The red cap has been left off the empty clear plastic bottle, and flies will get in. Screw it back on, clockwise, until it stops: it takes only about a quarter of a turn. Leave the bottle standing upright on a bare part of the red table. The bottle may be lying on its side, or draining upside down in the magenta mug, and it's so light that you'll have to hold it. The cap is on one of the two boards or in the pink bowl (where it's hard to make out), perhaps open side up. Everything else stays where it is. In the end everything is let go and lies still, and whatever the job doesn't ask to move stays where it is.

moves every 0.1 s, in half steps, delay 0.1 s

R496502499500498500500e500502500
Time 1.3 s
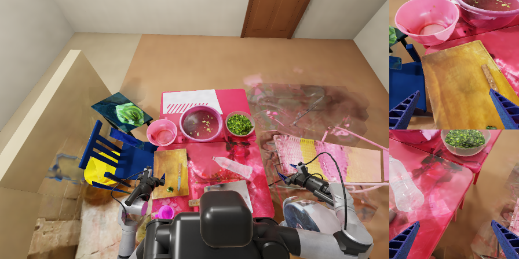C561 R638764325458560568585500553104e637681232 L433766322520558579597499476103e417738204

R485506495502492498500e500504498
R470514489503484495500e501510496
R451522484505476495500e501518494
R433526479507468493500e501524494
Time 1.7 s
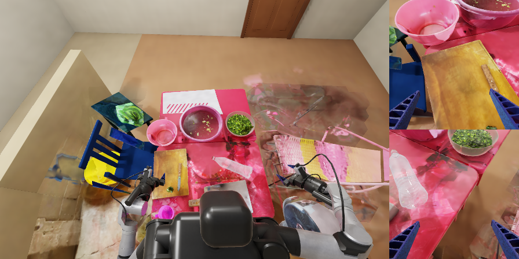C561 R633766323452560565579496562104e637683231 L433766322520558579597499476103e417738204

R416532474511460492500e501530496
R400534473513450492500e502536500
R383536468517444493500e500544502
R366532466523438494500e501548506
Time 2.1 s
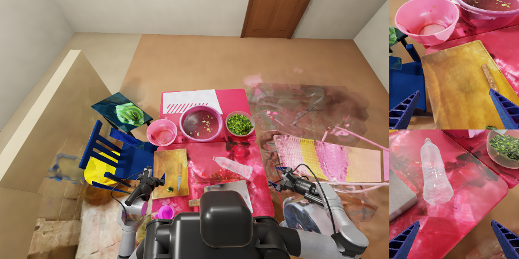C561 R610775316434557548547481586104e637691232 L433766322520558579597499476103e417738204

R352534457527430493500e498552511
R342526454534422494500e497556521
R335520447540416497500e495560529
R331516440544412498500e490562538
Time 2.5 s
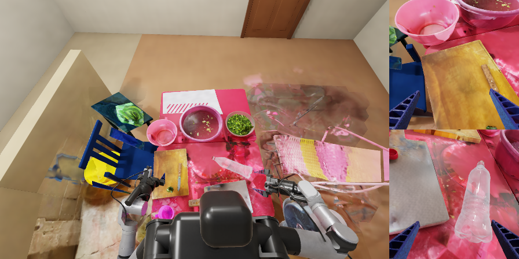C561 R582780307418553523499460591104e636701235 L433766322520558579597499476103e417738204

R332512432551408501500e486560547
R339504424558402504500e482558558
R352502418562398506500e477554567
R368500415566394507500e473548576
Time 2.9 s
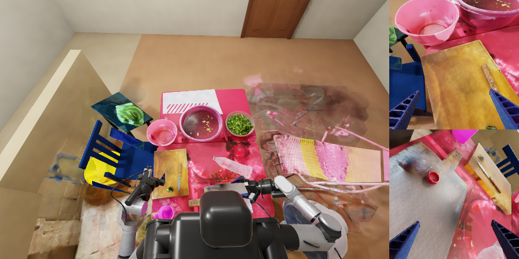C561 R550783291416552484447429546104e633712246 L433766322520558579597499476103e417738204

R387502412568392508500e468538583
R408504414571390512500e462528586
R431508421571390512500e456520589
R454514433571390512500e453508589
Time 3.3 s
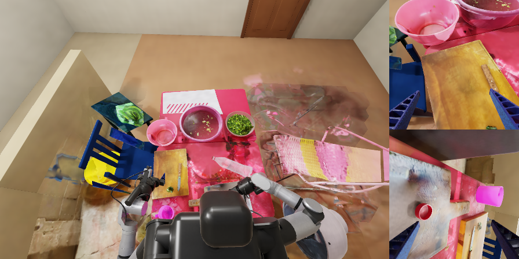C561 R531785274439564454450423459104e625719263 L433766322520558579597499476103e417738204

R472518446569390512500e450498588
R489520461565392511500e448490584
R502520477563394509500e445482581
R511520494558400508500e446474574
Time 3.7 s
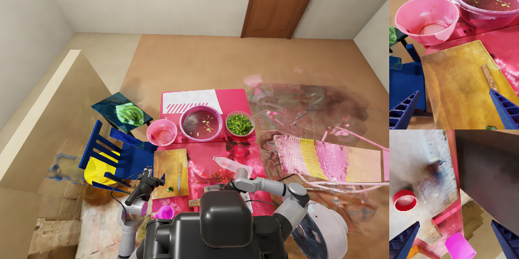C561 R528790266471584455512457411104e615718280 L433766322520558579597499476103e417738204

R515516505554404505500e446468566
R517514517549410502500e445466560
R517510526545418500500e448464552
R517506529540426497500e455464542
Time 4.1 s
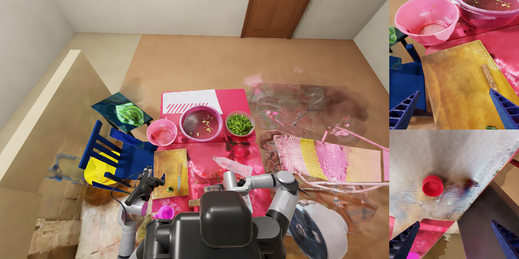C561 R532793270493598480573491432104e603711293 L433766322520558579597499476103e417738204

R515502530534436496500e459466535
R513498528528446497500e466468528
R510498525522458496500e475474521
R507498519516470497500e480482514
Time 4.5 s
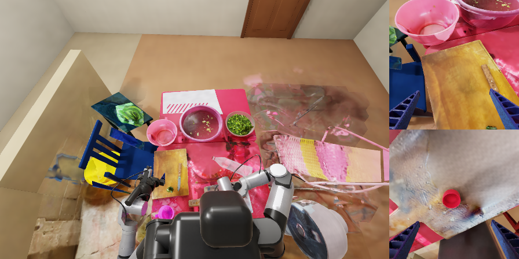C561 R534793276499600496591499459104e597706298 L433766322520558579597499476103e417738204

R504498511508482499500e489488508
R503498504502492498500e494494503
hold
hold
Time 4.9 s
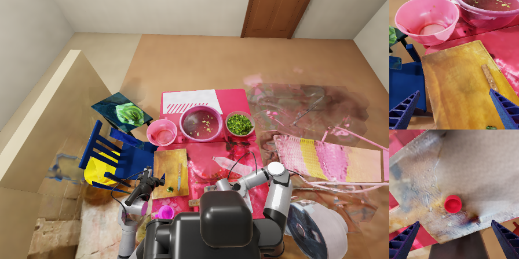C561 R535793277500600499594499466104e595704299 L433766322520558579597499476103e417738204

hold
hold
R499508504502500500460
R499516504502500500460
R502520502500500500460e491484508
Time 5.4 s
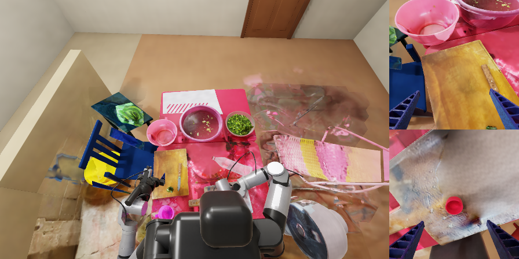C561 R534794278501600501594500467072e595704300 L433766322520558579597499476103e417738204

R502518502498500500479e488474510
R503516506500500500491
R500516502
R500514500
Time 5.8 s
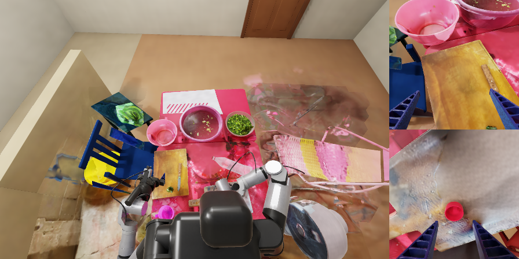C561 R534797278500600500594500467051e593701301 L433766322520558579597499476103e417738204

R500512500e489488506
R500512500e487486508
R501510504
R500510502
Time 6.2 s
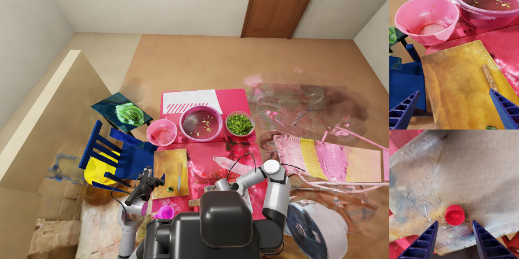C561 R534800279500600500594500467051e592701301 L433766322520558579597499476103e417738204

R500508502
R500510500
R500510500
R500510500
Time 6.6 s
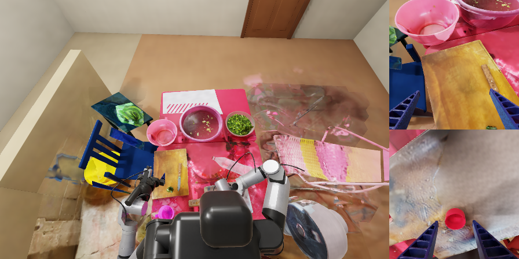C561 R534801279500600500594500467051e591702301 L433766322520558579597499476103e417738204

R500510500
R500510500
R500510500
R500510500
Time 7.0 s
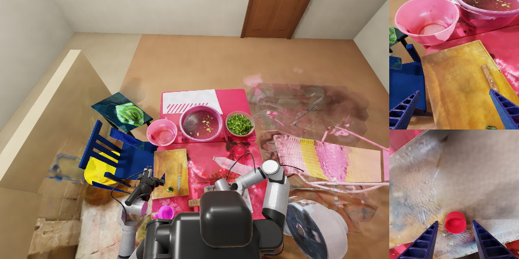C561 R534803279500600500594500466051e591702301 L433766322520558579597499476103e417738204

R500506500
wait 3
R499502496
R501504494
R499502494502500500460
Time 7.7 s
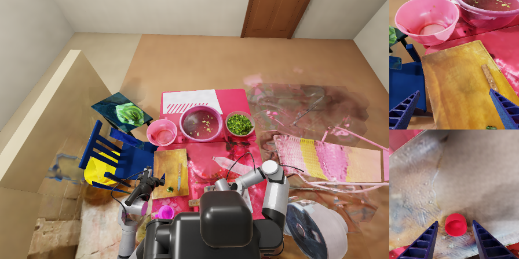C561 R534804279500600500594500466051e591703301 L433766322520558579597499476103e417738204

R499500496500500500460
R501500496500500500463
R502500500500500500471
R502500500500500500471
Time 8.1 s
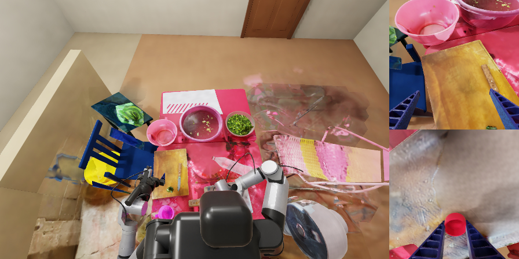C561 R534804279500600501594500467030e591703301 L433766322520558579597499476103e417738204

R502500500500500500471
R502462500
R500426500
R493406507
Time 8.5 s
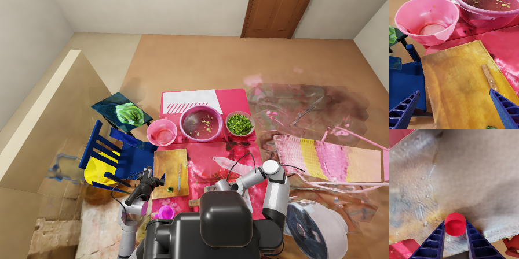C561 R535797278500600500594500466030e592699301 L433766322520558579597499476103e417738204

R495406505
R497444505
R497484505e496476503
Re494488503
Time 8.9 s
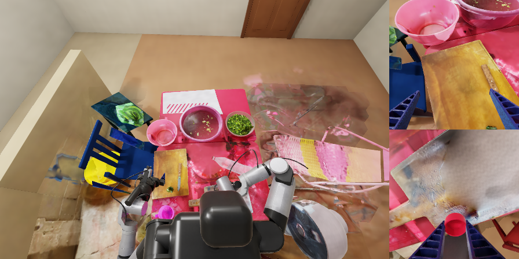C561 R534785279500600500594500467030e593690302 L433766322520558579597499476103e417738204

hold
hold
hold
R496500499498504500490e498502500
R489500496494518499490e500508500
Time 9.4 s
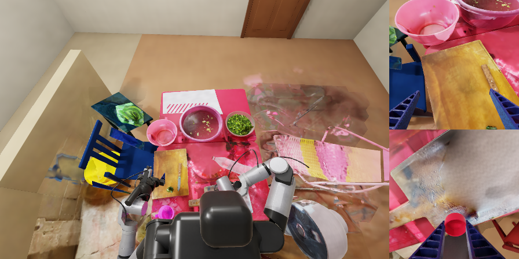C561 R534785278500600499593500464030e593690302 L433766322520558579597499476103e417738204

R479502494486536500490e502520500
R468502493478552500490e506530497
R456500491472566501490e507538495
R444494491465578500490e507546493
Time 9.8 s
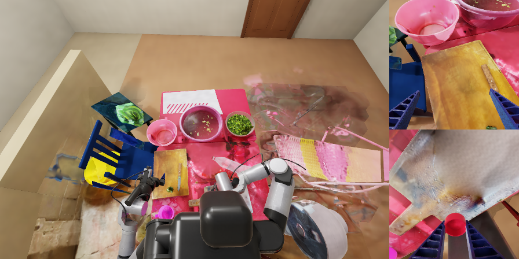C561 R529785276498599485576492435030e594695301 L433766322520558579597499476103e417738204

R434486491455590498490e508552490
R423476499447598497490e510556486
R415466511438604496490e511560482
R411454526430606496490e512562478
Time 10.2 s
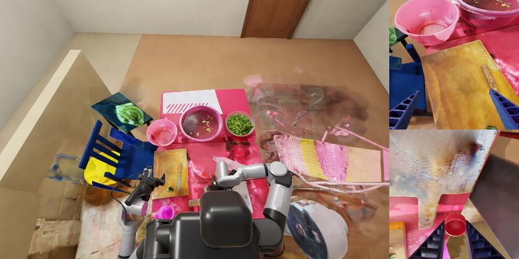C561 R514780274479587456517459411030e596706298 L433766322520558579597499476103e417738204

R412444546422604495490e512562474
R420436567416602496490e511560472
R436434588411598499490e515558467
R454436607409592504490e514556463
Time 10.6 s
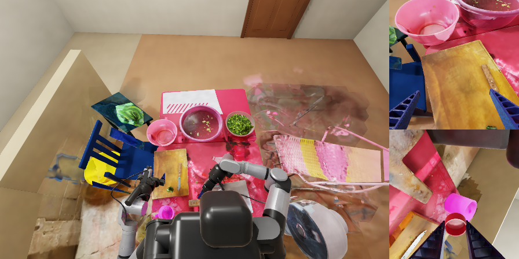C561 R497766286441554440463416461030e598718293 L433766322520558579597499476103e417738204

R476442622412584505490e514552463
R498450628414576509490e512546463
R518462627421566512490e510540466
R532476614431554512490e507532470
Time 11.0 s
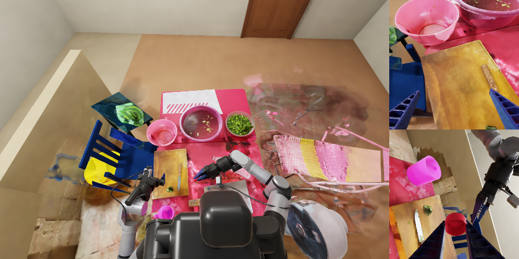C561 R496754314408513463470416546030e601728285 L433766322520558579597499476103e417738204

R537486595445542512490e506526475
R532492570461532511490e505520481
R521496541477518506490e504512487
R511500516490508502490e501504496
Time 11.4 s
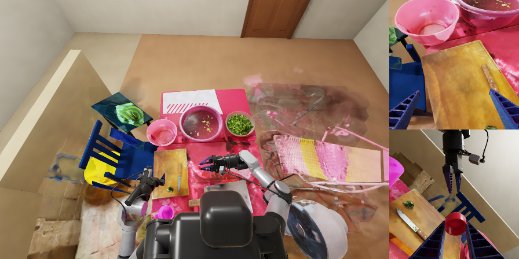C561 R501752326402500480486429569030e602731282 L433766322520558579597499476103e417738204

R503500506
hold
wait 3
L502500500500500498500e500500500
L511504502499498492500e499502504
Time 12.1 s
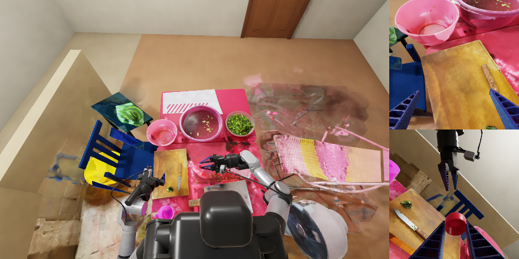C561 R501752326402500481486429570030e602732281 L433766322521558579597499476103e417738204

L523508504495498483500e497504509
L535510504493498473500e496506513
L543510505490496465500e495506517
L554512507485494460500e494508521
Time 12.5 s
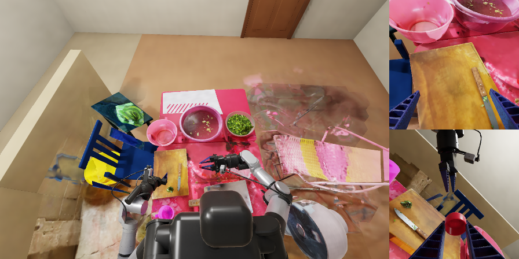C561 R501753326402500481486430570030e602732281 L440767322529557577596479479103e417739207

L562512508482494454500e494508525
L570512504479492449500e494508525
L573508502474492444500e495508527
L579504501469492440500e493508532
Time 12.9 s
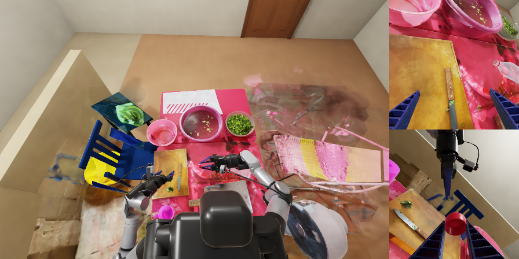C561 R501753326402500481486430570030e602732281 L454769323546554570581443491103e415741212

L581502500465490439500e494508534
L583498498461492438500e494508536
L580494494455492437500e495508539
L578492495449492438500e495506539
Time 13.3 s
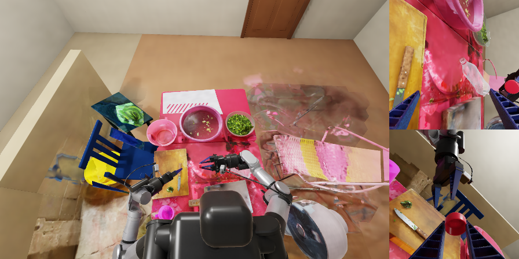C561 R501753326402500481486430570030e602732281 L471768323566547559546413518103e414742219

L576488493445494439500e493504542
L570484492443494441500e495504541
L564484493439494443500e495502539
L560482494434494446500e495502541
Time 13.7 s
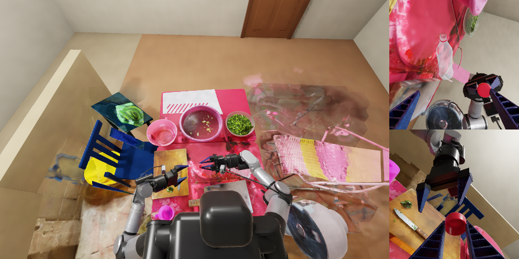C561 R501753326402500481486429570030e602732281 L486764320582536545504418557103e413743227

L552480497432496449500e495500543
L546478498433496453500e497498541
L539482501432498457500e497498541
L535480504432500459500e499496541
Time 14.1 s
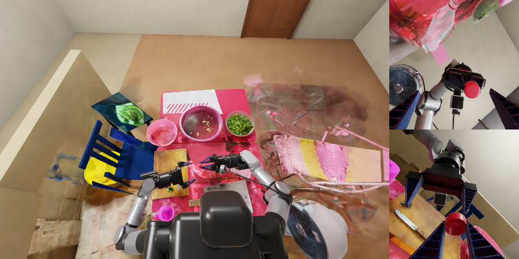C561 R501753326402500481486429570030e602732281 L496759320592523532479460589103e412743235

L530484507431500463500e499496539
L524486508433500467500e498494535
L518486509438500470500e497494531
L515488514440500472500e499494529
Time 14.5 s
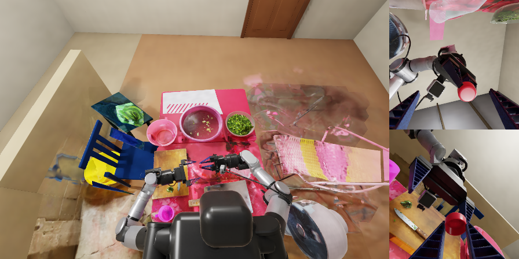C561 R501753326402500481486429570030e602732281 L502755322597511523476520595103e412742244

L511490514445500475500e499492529
L507494515450500480500e498492525
L505496515455500484500e500494522
L505496515459500485500e499494520
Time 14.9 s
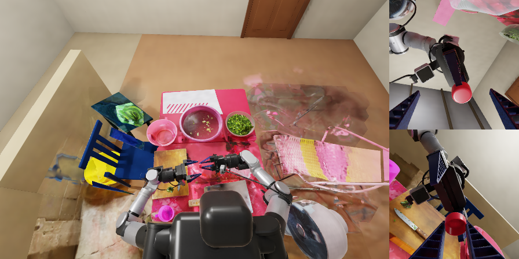C561 R501753326402500481486429570030e602732281 L503753325598503520482556581103e412741248

L502496514465500488500e499494516
L502498512474500490500e500496514
L502498510483500493500e500496510
L499500506489500496500e499498506
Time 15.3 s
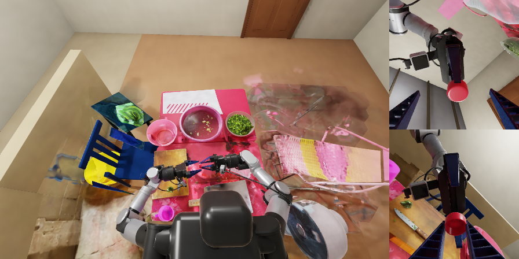C561 R501753326402500481486429570030e602732281 L504752326598500519486569571103e412740251

Le498498502
hold
hold
hold
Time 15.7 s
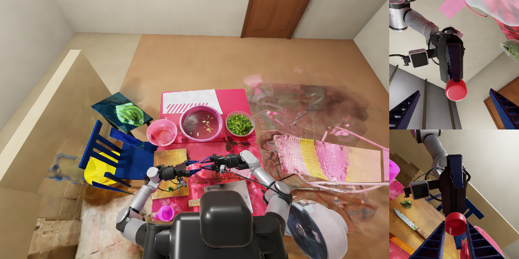C561 R501753326402500481486429570030e602732281 L504752327598500520486571569103e412740251

hold
L504504499500500500460
L506506499500500500460
L508506501500500500460
L506504501500500500460
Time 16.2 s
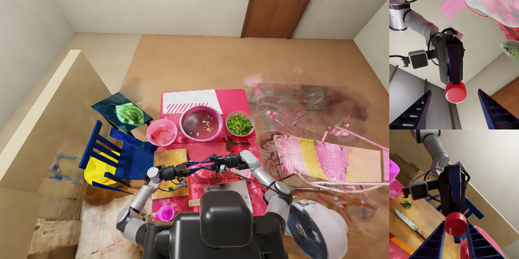C561 R501753326402500481486429570030e602732281 L504753327598500519486571569058e412740251

L502502500500500500460
L500500500500500500460
L502500500500500500470
L502500500500500500471
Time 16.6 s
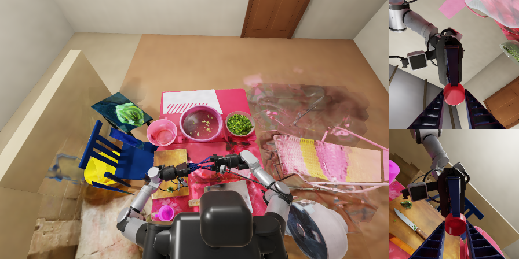C561 R501752326402500480486430570030e602732281 L505753327598500519486571569030e413740252

L500500500500500500470
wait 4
R500500500500500500540
R502500500500500500540
R504500499500500500540
R504500499500498500540
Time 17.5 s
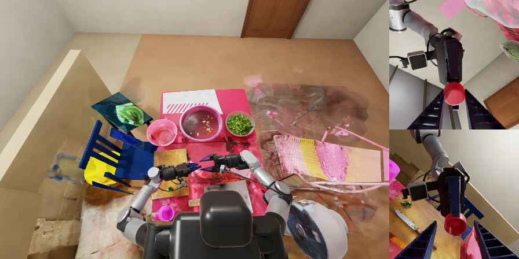C561 R502753326402500481486430570077e602731281 L505753327598500519486571569030e413740252

R513500502500498500534
R523500506500500502520
R528500507500500502506
R530502507
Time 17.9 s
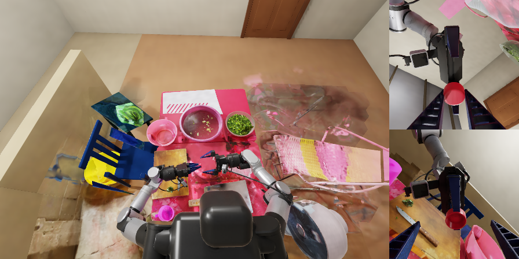C561 R506753327402500480486429569103e603731281 L505753327598500519486571569030e413740252

R530502507
R524500508
R522504510495508493500
R522506512489514484500
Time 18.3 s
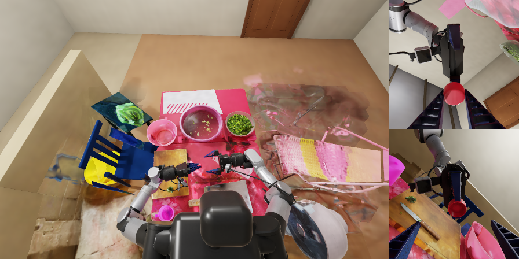C561 R511754329402502483486431571103e605729281 L505753327598500519486571569030e413740252

R521510504489512484500
R517512503489510486500
R519516505489512484500
R519516507489514482500
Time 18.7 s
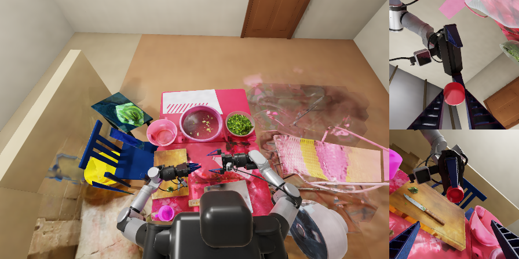C561 R516757332401515494486440579103e612725277 L505753327598500519486571569030e413740252

R513510502494508489500
R513510502494506491500
R517514507489510486500
R520516509489512482500
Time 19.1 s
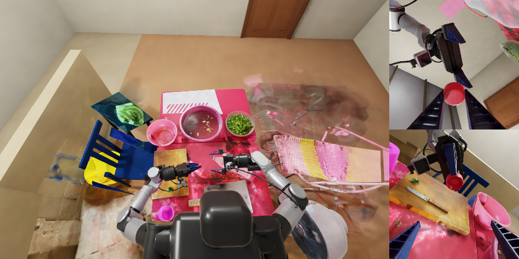C561 R519760334403523499487446583103e617721276 L505753327598500519486571569030e413740252

R511508502494508489500
R511508502494508489500
R517514507489510486500
R520514509489512484500
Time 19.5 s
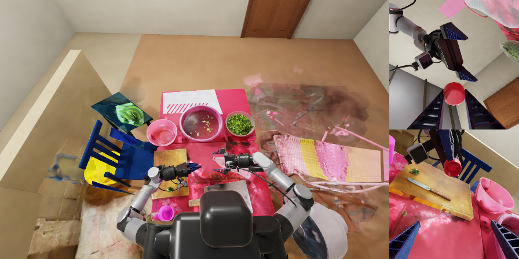C561 R523762336406532505488452587103e620716275 L505753327598500519486571569030e413740252

R511510504494508489500
R511510504494506489500
R517514507489510486500
R520514511489512484500
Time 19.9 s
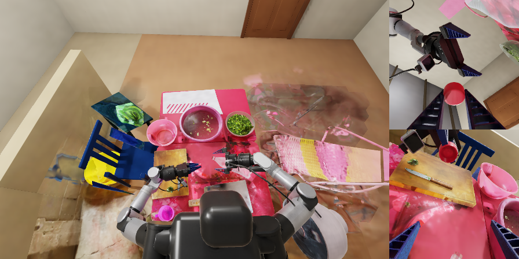C561 R526765338410542510491459591103e622710276 L505753327598500519486571569030e413740252

R511510504494508489500
R511508504494508489500
R517514507489510486500
R520514511489512484500
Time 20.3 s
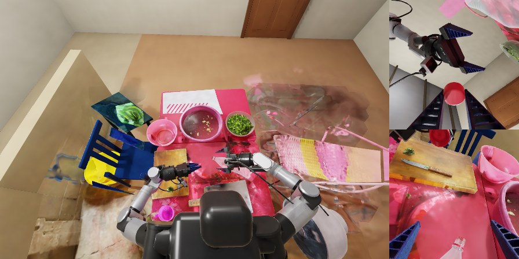C561 R530767340415551514495466594103e623705277 L505753327598500519486571569030e413740252

R513510506494508489500
R511508504494506489500
R517514507489510486500
R520514511491512483500
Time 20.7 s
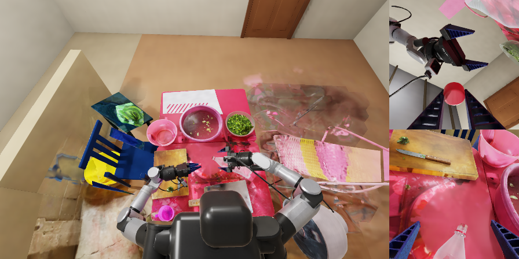C561 R534770342422560517499473596103e623699279 L505753327598500519486571569030e413740252

R513510506494508487500e494470513
R511510504494508487500e492472514
R517514507489512486500
R520514509489512484500
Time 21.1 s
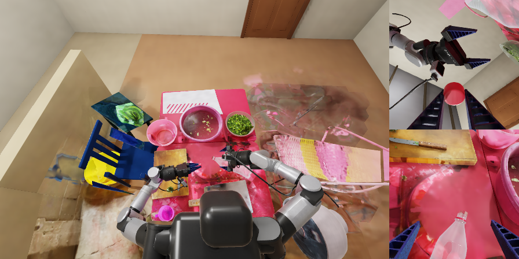C561 R537773344430569519505478598103e621694282 L505753327598500519486571569030e413740252

R513510506492508489500
R511510506492508487500
R519518507489512484500
R518516509491512481500
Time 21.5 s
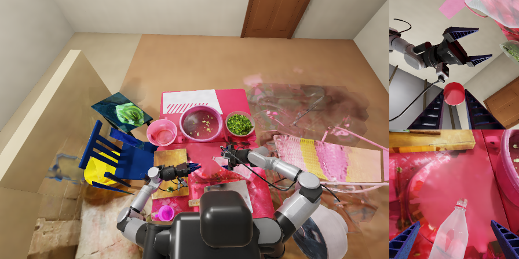C561 R542776347441578520513485598103e618690286 L505753327598500519486571569030e413740252

R517520507486514480500
R515520507486514478500
R514516508489512484500
R513516506491510485500
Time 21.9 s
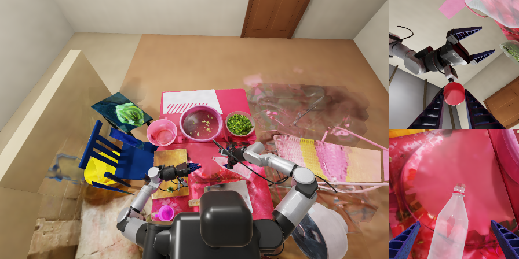C561 R545779348452586518520491597103e613688290 L505753327598500519486571569030e413740252

R515522505489512484500
R511522504489510486500
R511518506492508487500
R509518503494508487500
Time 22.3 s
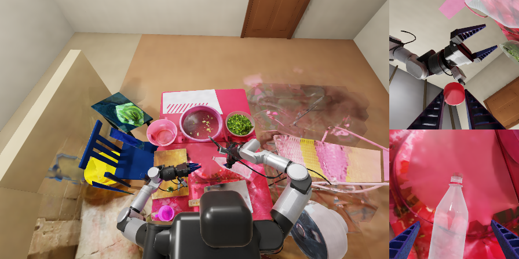C561 R548783350463591515527495596103e608687293 L505753327598500519486571569030e413740252

R504516501494508489500
R502518498492506491500
R502516500494506491500
R502514500494506491500
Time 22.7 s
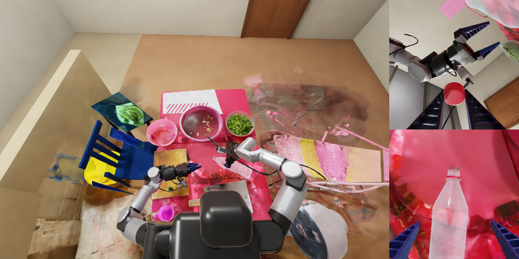C561 R548786350470594514533497594103e604688296 L505753327598500519486571569030e413740252

R502512500495504493500
R502510500495504495500
R502510498495504495500
R499510496497504494500
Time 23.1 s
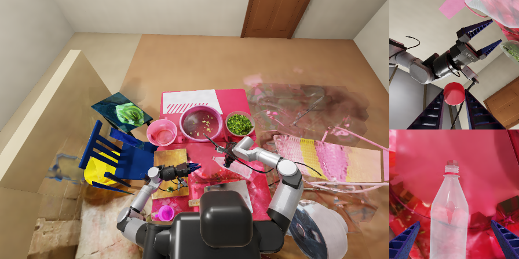C561 R549788350474596512535498594103e601689298 L505753327598500519486571569030e413740252

R499510496497504494500
R499510496495504495500
R500510498495504495500
R500510498497504494500
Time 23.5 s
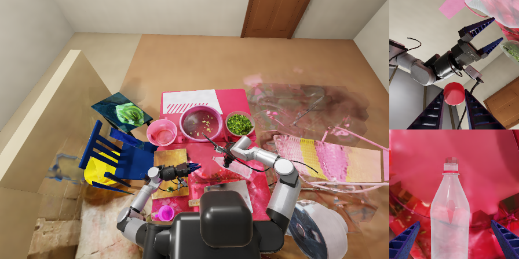C561 R549790350478597510538499592103e598689300 L505753327598500519486571569030e413740252

R500508498497504494500
R500508498495504495500
R500510498495504495500
R499510496497504494500
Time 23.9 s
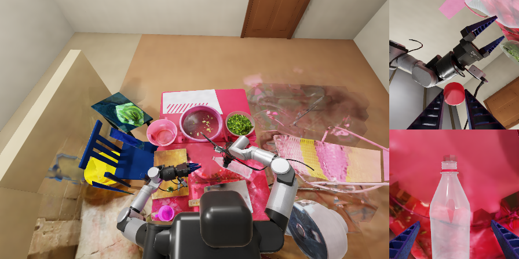C561 R549792350482598509541500591103e595690301 L505753327598500519486571569030e413740252

R499510496497504494500
R500506498
hold
hold
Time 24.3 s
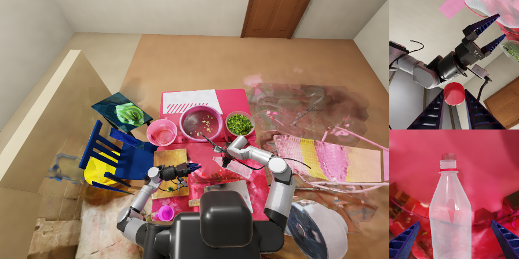C561 R549793350484598508543500590103e593691302 L505753327598500519486571569030e413740252

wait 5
R497510496498498498500
R495518495
R497522492
R499522496
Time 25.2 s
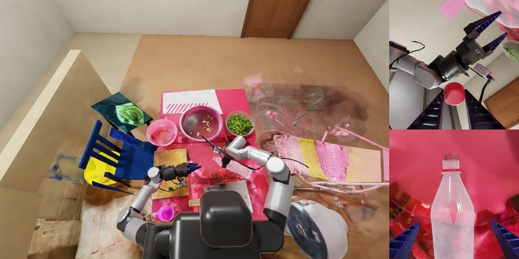C561 R548796349485599506542501591103e592692302 L505753327598500519486571569030e413740252

R497520496
R497518496
R498514498
R500512500
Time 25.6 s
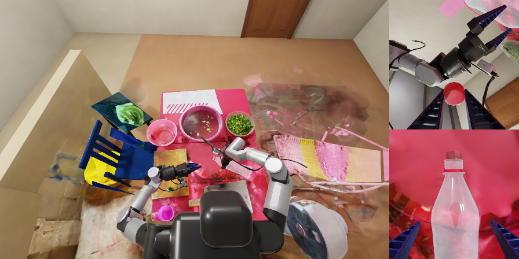C561 R548799348485599506542501591103e591694302 L505753327598500519486571569030e413740252

R500512500
R502514500
R502512500
R502512500
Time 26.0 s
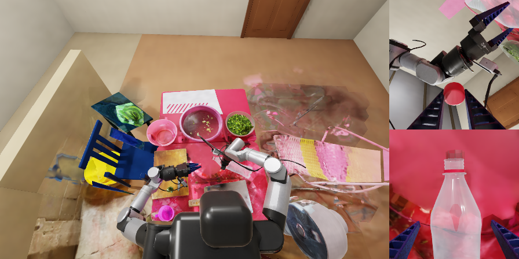C561 R548801348485599506542501591103e591695302 L505753327598500519486571569030e413740252

R500510500
R500510500
R500510502
R502512500e502516498
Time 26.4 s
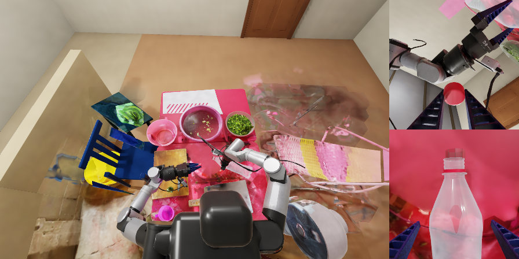C561 R548802348485599506542501591103e590697302 L505753327598500519486571569030e413740252

R502512500e502516498
R500510498
R498508502
R498508502
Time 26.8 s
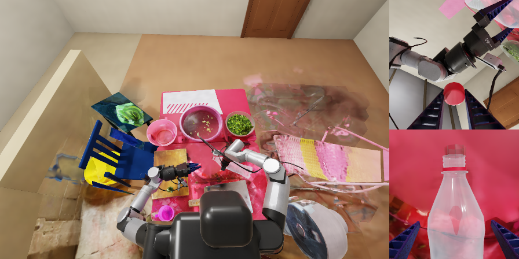C561 R548805348485599506542501591103e590699302 L505753327598500519486571569030e413740252

R498508500
R500506500
hold
hold
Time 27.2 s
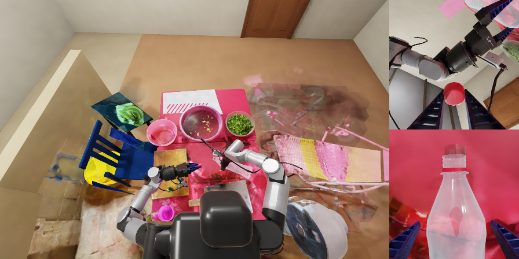C561 R548805348485599506542501591103e590699302 L505753327598500519486571569030e413740252

hold
R498502502500498500460
R498500502500498500460
R500500500500500500460
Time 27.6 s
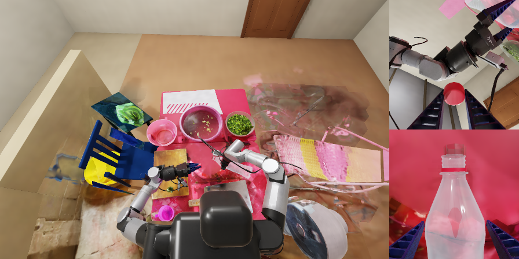C561 R548806348485599506541500591073e590700302 L505753327598500519486571569030e413740252

R500500498500500500460
R500500498500500500460
R502500500500500500460
R500454498500484500490
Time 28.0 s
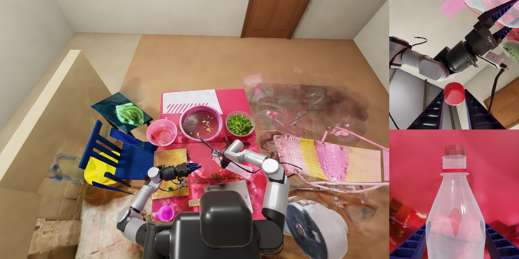C561 R548805347485599505539501592073e591696302 L505753327598500519486571569030e413740252

R495408495500470500490
R473392484503466504490
R462406466503466504490
R455412453500466502490
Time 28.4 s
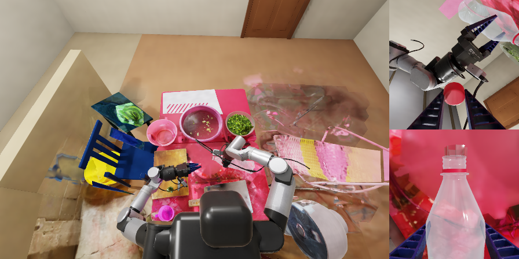C561 R544785343483599503517500599073e594687301 L505753327598500519486571569030e413740252

R451408454500464502490
R454408455500464502490
R456408459502466502490
R461400472502466502490
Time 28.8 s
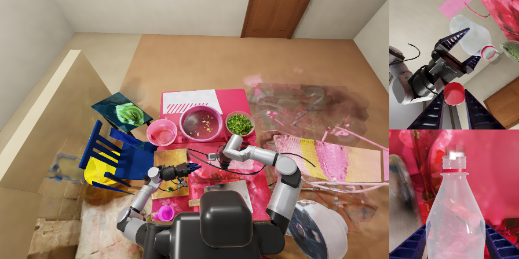C561 R536769335482598499495500600073e595679300 L505753327598500519486571569030e413740252

R465394484500464502490
R479434497502480502490
R492478501
hold
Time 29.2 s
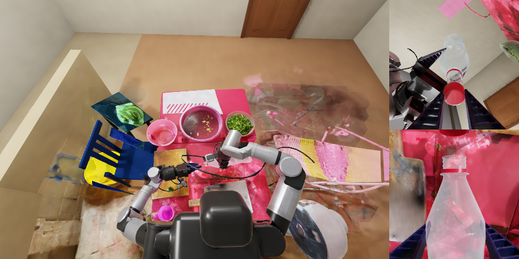C561 R531756332482598497479500598073e594673299 L505753327598500519486571569030e413740252

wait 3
L504500501
L508500501
L510502500
L512502500
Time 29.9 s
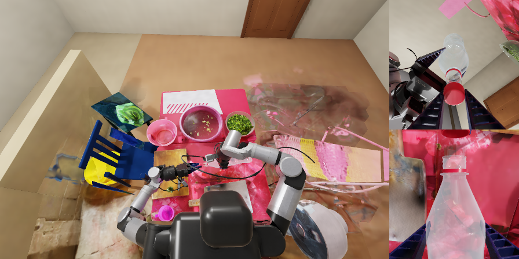C561 R531756332482598497479499598073e594673299 L506753327598500520486571569030e413741252

L513502502
L510500500
L508500501
L510500500
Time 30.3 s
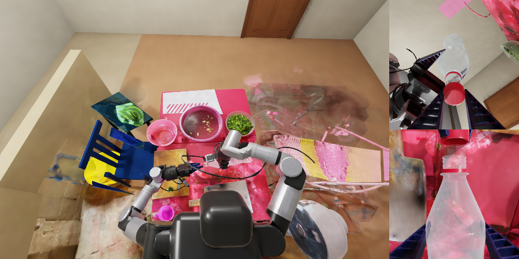C561 R531756332482598497479499598073e594673299 L508754327598500520486571569030e414741253

L511500502
L511500502
L511500502
L510500500
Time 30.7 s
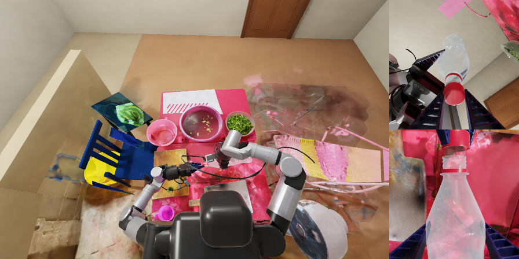C561 R531756332482598497479499598073e594673299 L510754328598500520486571569030e415742253

L506500499
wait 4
L504500499
L504500499
hold
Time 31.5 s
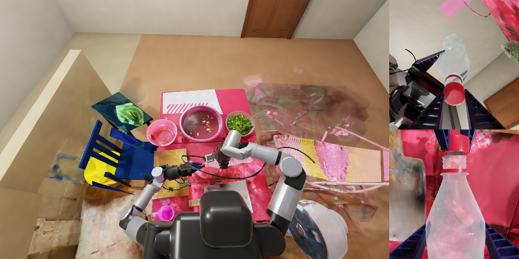C561 R532756332482598497479499598073e594673299 L510754328598500520486571569030e415742254

hold
L510500500525500504490
L511500502548500510490
R494498501 L506498501561500512490
R490498500 L502496500569500512490
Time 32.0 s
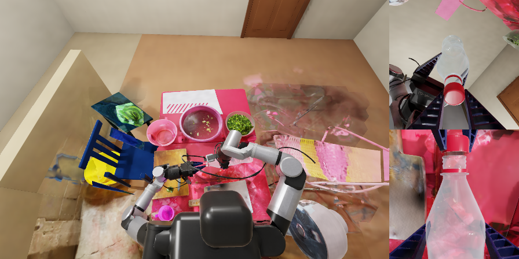C561 R533756333483599497480499598073e594673299 L512754328598501520482545587030e418744254

R489498498 L502498498571502512490
R492498499 L500498498571502512490
R492498501 L500498500563500511490
R494498503 L502498500555500511490
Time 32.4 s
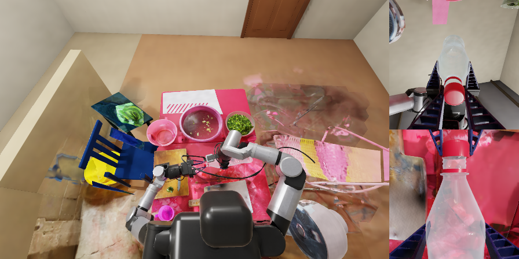C561 R532756332482598497479500598073e594673299 L512754328598500520480489597030e422747253

R496500501 L502500500553500511490
L504500499555500511490
R496500499 L504500497555502511490
R496498499 L504498497552502509490
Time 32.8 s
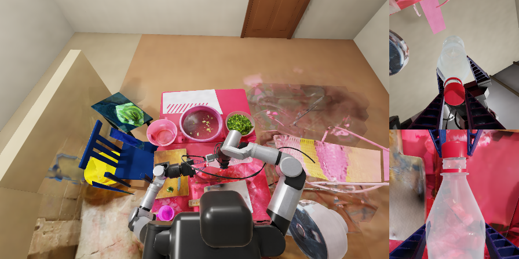C561 R532756333483598497479499598073e594673299 L512754329598501521482454587030e424749254

R496498499 L504498497552502509490
R494498499 L504498497555500511490
R494498499 L504498497555500511490
R494498499 L504498497552502509490
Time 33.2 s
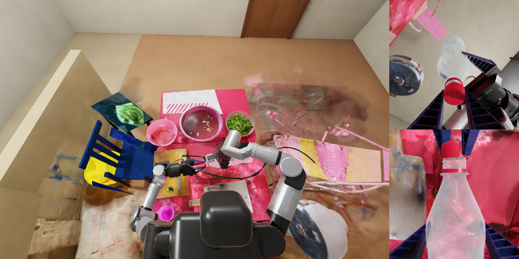C561 R532756333483598497479499598073e594673299 L513754329598500521488419557030e427750254

R494498499 L504498497552502509490
R494498499 L504498497555502511490
R493498497 L501500496555502511490
R493498497 L501500496555502511490
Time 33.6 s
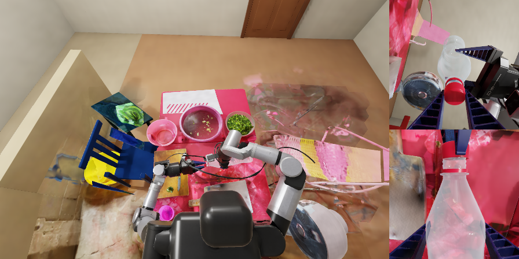C561 R532756333483598497479499598073e594673299 L513754329598500520495403525031e428751254

R494498499 L500500500500500500490
R494498499 L500500500500500500490
R493498497 L500500500514500502490
R493500497 L498500498506500501490
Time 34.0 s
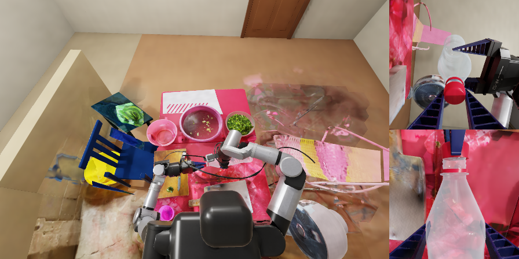C561 R532756333483598497480499598073e594673299 L513754329598500520497401515031e429751254

R493500497
R495500497
R495498497
R495498497
R495498497 L498500500513500502490
R495498497 L498500500523500504490
R495500497 L500500500500500500490
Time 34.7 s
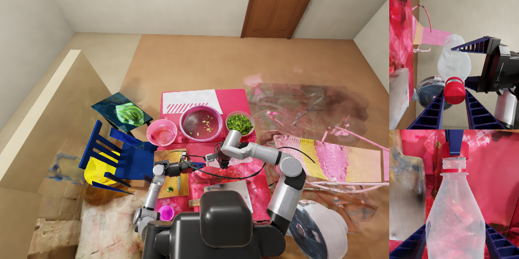C561 R532756333482598497480499598073e594673299 L512754328598500520498400508031e429751254

R495500497 L500500500500500500490
R495500497 L500500500506500501490
R495500497
R495500497
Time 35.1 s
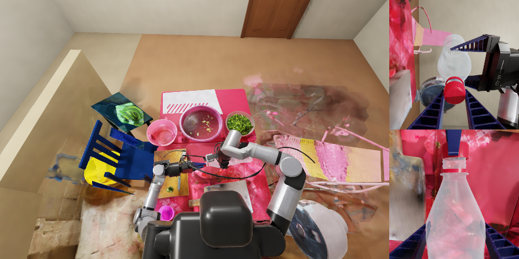C561 R532756333482598497480499598073e594673299 L512754328598500520498400507030e430751254

R495500497
R495500497 L500500500513500502490
R495500497 L500500500525500504490
R495500497 L500500500500500500490
R495500497 L500500500500500500490
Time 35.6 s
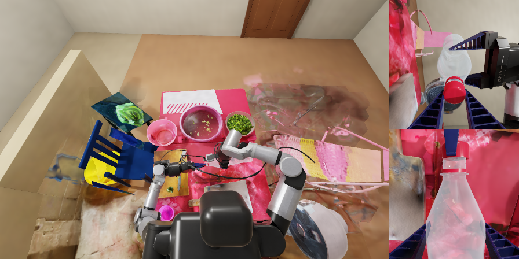C561 R532756333482598497480499598073e594673299 L513754328598500520499400501030e430751254

R495500497 L500500500508500501490
R495500497
R497500496
R495500497
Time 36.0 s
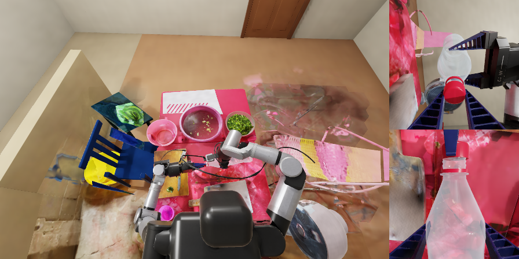C561 R532756333482598497480499598073e594673299 L513754328598499520500400498030e430751254

R495500497 L500500500500500500536
R495500497 L500500500500500500536
R499500496 L500500500500500500530
R504502497 L498500500500500500510
R504502497
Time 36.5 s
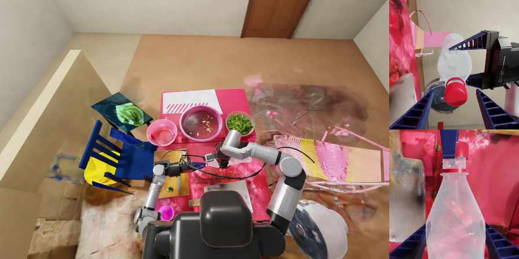C561 R531756333481598497479499598073e594673299 L513754328598499519500400498065e430751254

R504502497
R504500497
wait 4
L469502495e486496492
L412502485e464488478
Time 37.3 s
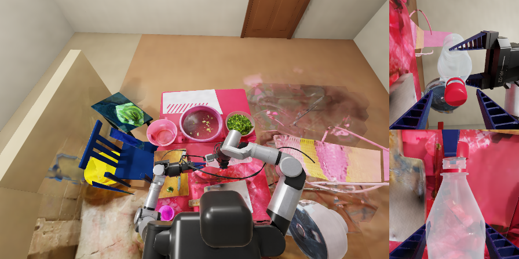C561 R531756333482598497479499598073e594673299 L511753328598499519499400498065e428751253

L397504481e459486473
L443504489e477492484
L489502496
hold
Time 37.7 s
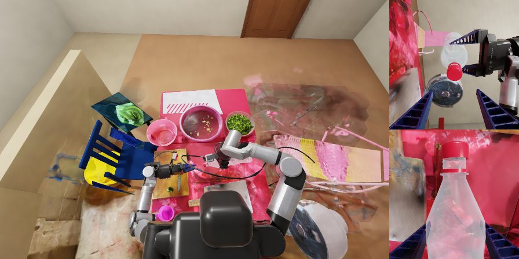C561 R531756333482598497479499598073e594673299 L498754325598499520500400498065e424749250

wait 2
R497502496498500500490e498504502
R492508489493498505490e500510502
R482514479486496513490e505522503
R474518470479496518490e509534505
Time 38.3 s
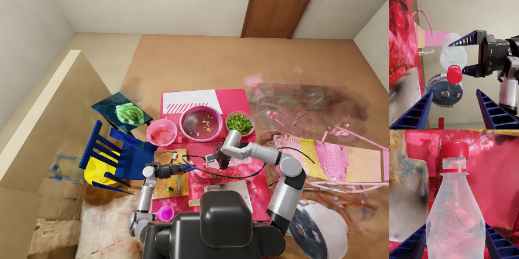C561 R530758329477597489477505597073e595676299 L498754325598499520500400498065e424749250

R467520461474494525490e511544504
R462518456471494533490e516552501
R456512457470496540490e520560499
R455504465469498546490e521568494
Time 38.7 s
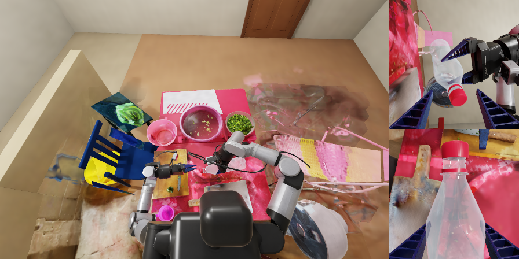C561 R523760320458586470469517594072e598685299 L498754325598499520500400498065e424749250

R455496473472502551490e523572490
R459490485475506555490e526574483
R465482500478512559490e526576477
R477478518482520562490e527576471
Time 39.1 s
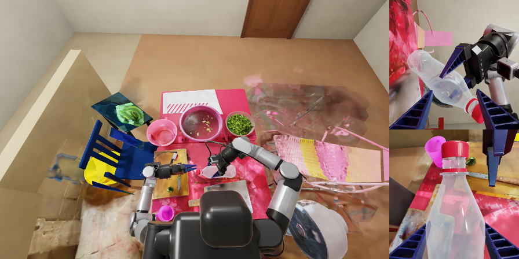C561 R514757316428556458463520591072e603699296 L498754325598499520500400498065e424749250

R492476534488526561490e528576463
R509478553494534558490e527572459
R528482566497540555490e524568453
R547492573500544547490e522562452
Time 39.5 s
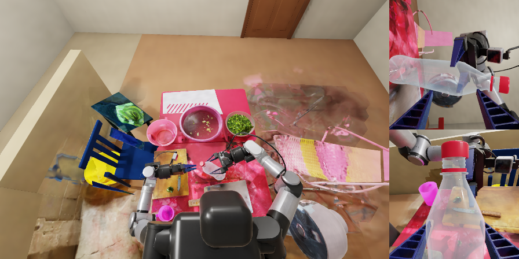C561 R515751326405517475476510597072e609713288 L498754325598499520500400498065e424749250

R564500574503546540490e522556450
R576508574506548535490e519550448
R587518568507548527490e518542450
R589522558505546519490e516534453
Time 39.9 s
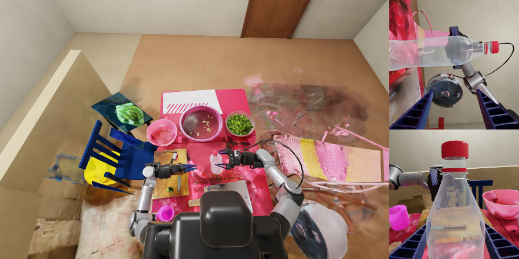C561 R532752342401489512511502599072e613724277 L498754325598499520500400498065e424749250

R585522546504540513490e513528457
R575522536506534509490e510522466
R559516526505526505490e506516475
R535512514501514504490e504510485
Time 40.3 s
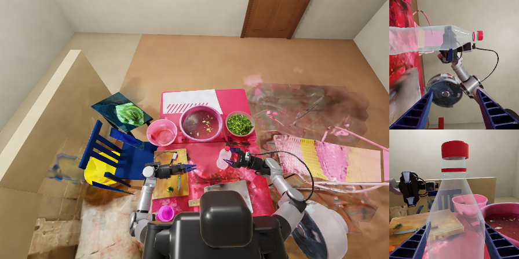C561 R545755348406483530531500595072e615728271 L498754325598499520500400498065e424749250

R514504508500506502490e499504496
hold
hold
hold
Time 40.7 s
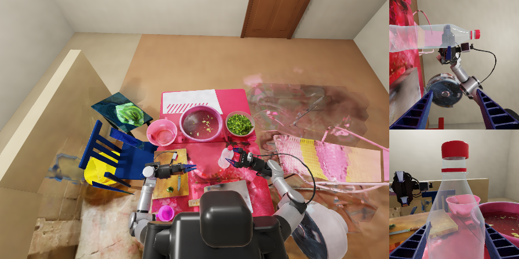C561 R546755349407482533533500594072e616729270 L498754325598499520500400498065e424749250

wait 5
R500504500
R500508500
R500508500
R500506500
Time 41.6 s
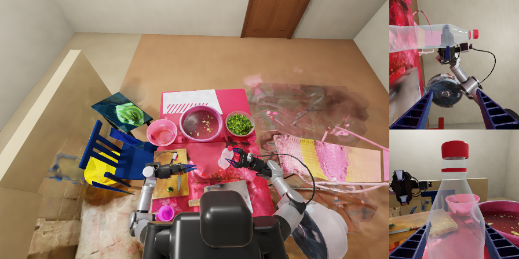C561 R547757349407482533534500594072e615729270 L498754325598499520500400498065e424749250

R500506500
R500506500
R500506498
R500506498
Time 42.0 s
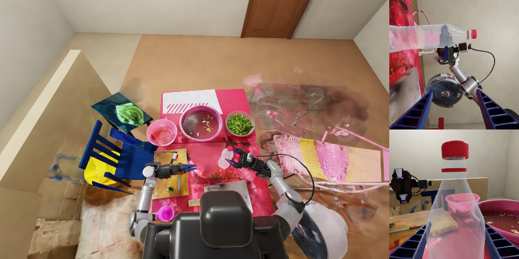C561 R547758349407482533534500594072e614730270 L498754325598499520500400498065e424749250

R500506500
R500506500
R500510500
R500500500
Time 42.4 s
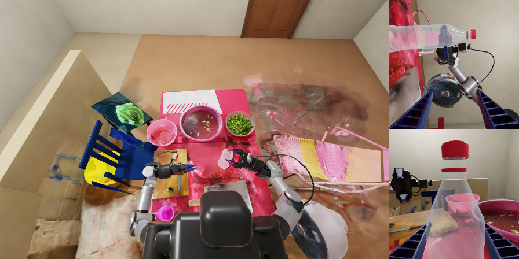C561 R547759349407481533534500594072e613730271 L498754325598499520500400498065e424749250

hold
hold
hold
hold
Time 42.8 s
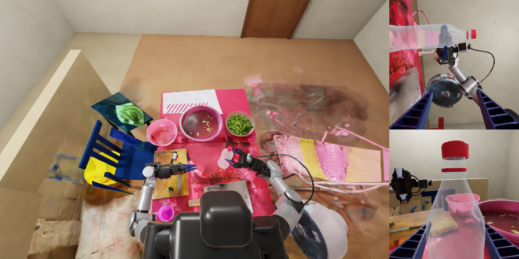C561 R547759349407482533533500594072e613731271 L498754325598499520500400498065e424749250

R502502500500500502532
R500502500500500502532
R498500500500500500527
R500498500500500500508
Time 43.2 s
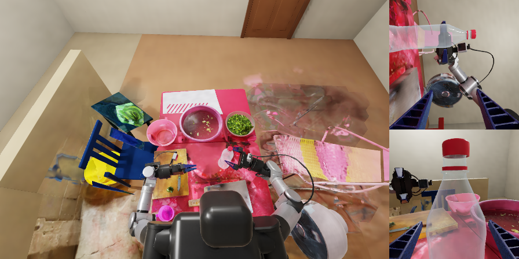C561 R546759349407481533533500594102e613731271 L498754325598499520500400498065e424749250

hold
hold
hold
R527460491
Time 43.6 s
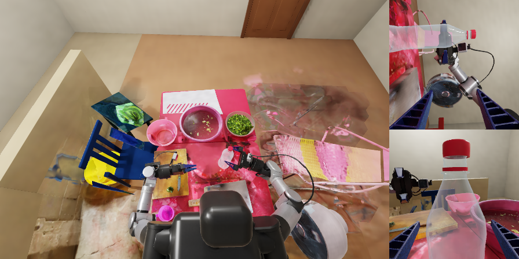C561 R548758348407482533533500594103e617727269 L498754325598499520500400498065e424749250

R553422481
R567402478
R562404473
R536444486
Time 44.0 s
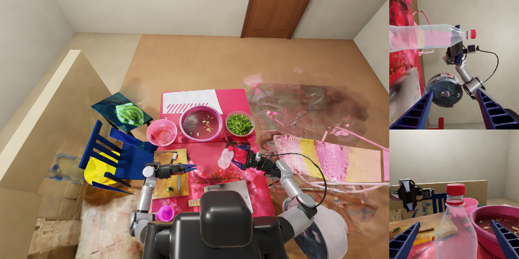C561 R559741345408482533534500594103e624721264 L498754325598499520500400498065e424749250

R509484494
hold
hold
hold
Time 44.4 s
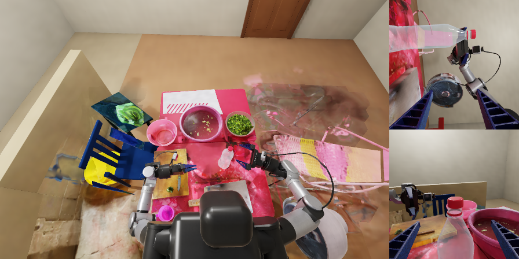C561 R561739344408481533534500594103e627717262 L498754325598499520500400498065e424749250

hold
hold
hold
hold
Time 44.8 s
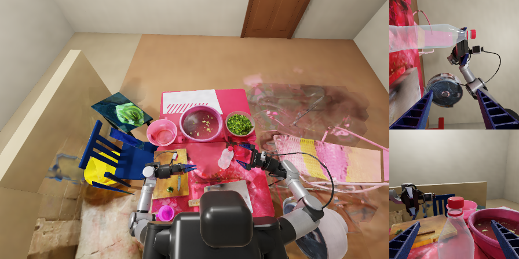C561 R560739344407481533534500594103e627717262 L498754325598499520500400498065e424749250

hold
hold
hold
hold
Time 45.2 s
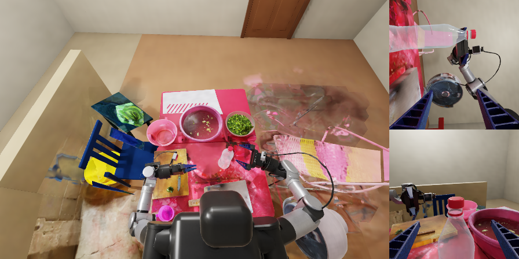C561 R560739344407481533534500594103e627717262 L498754325598499520500400498065e424749250

hold
hold
hold
hold
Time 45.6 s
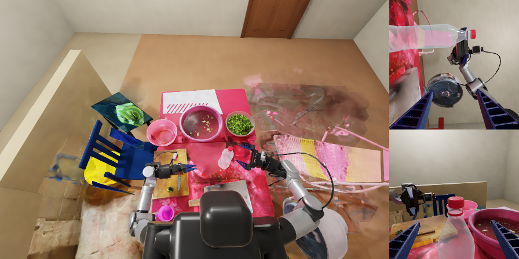C561 R560739344407481533534500594103e627717262 L498754325598499520500400498065e424749250

done
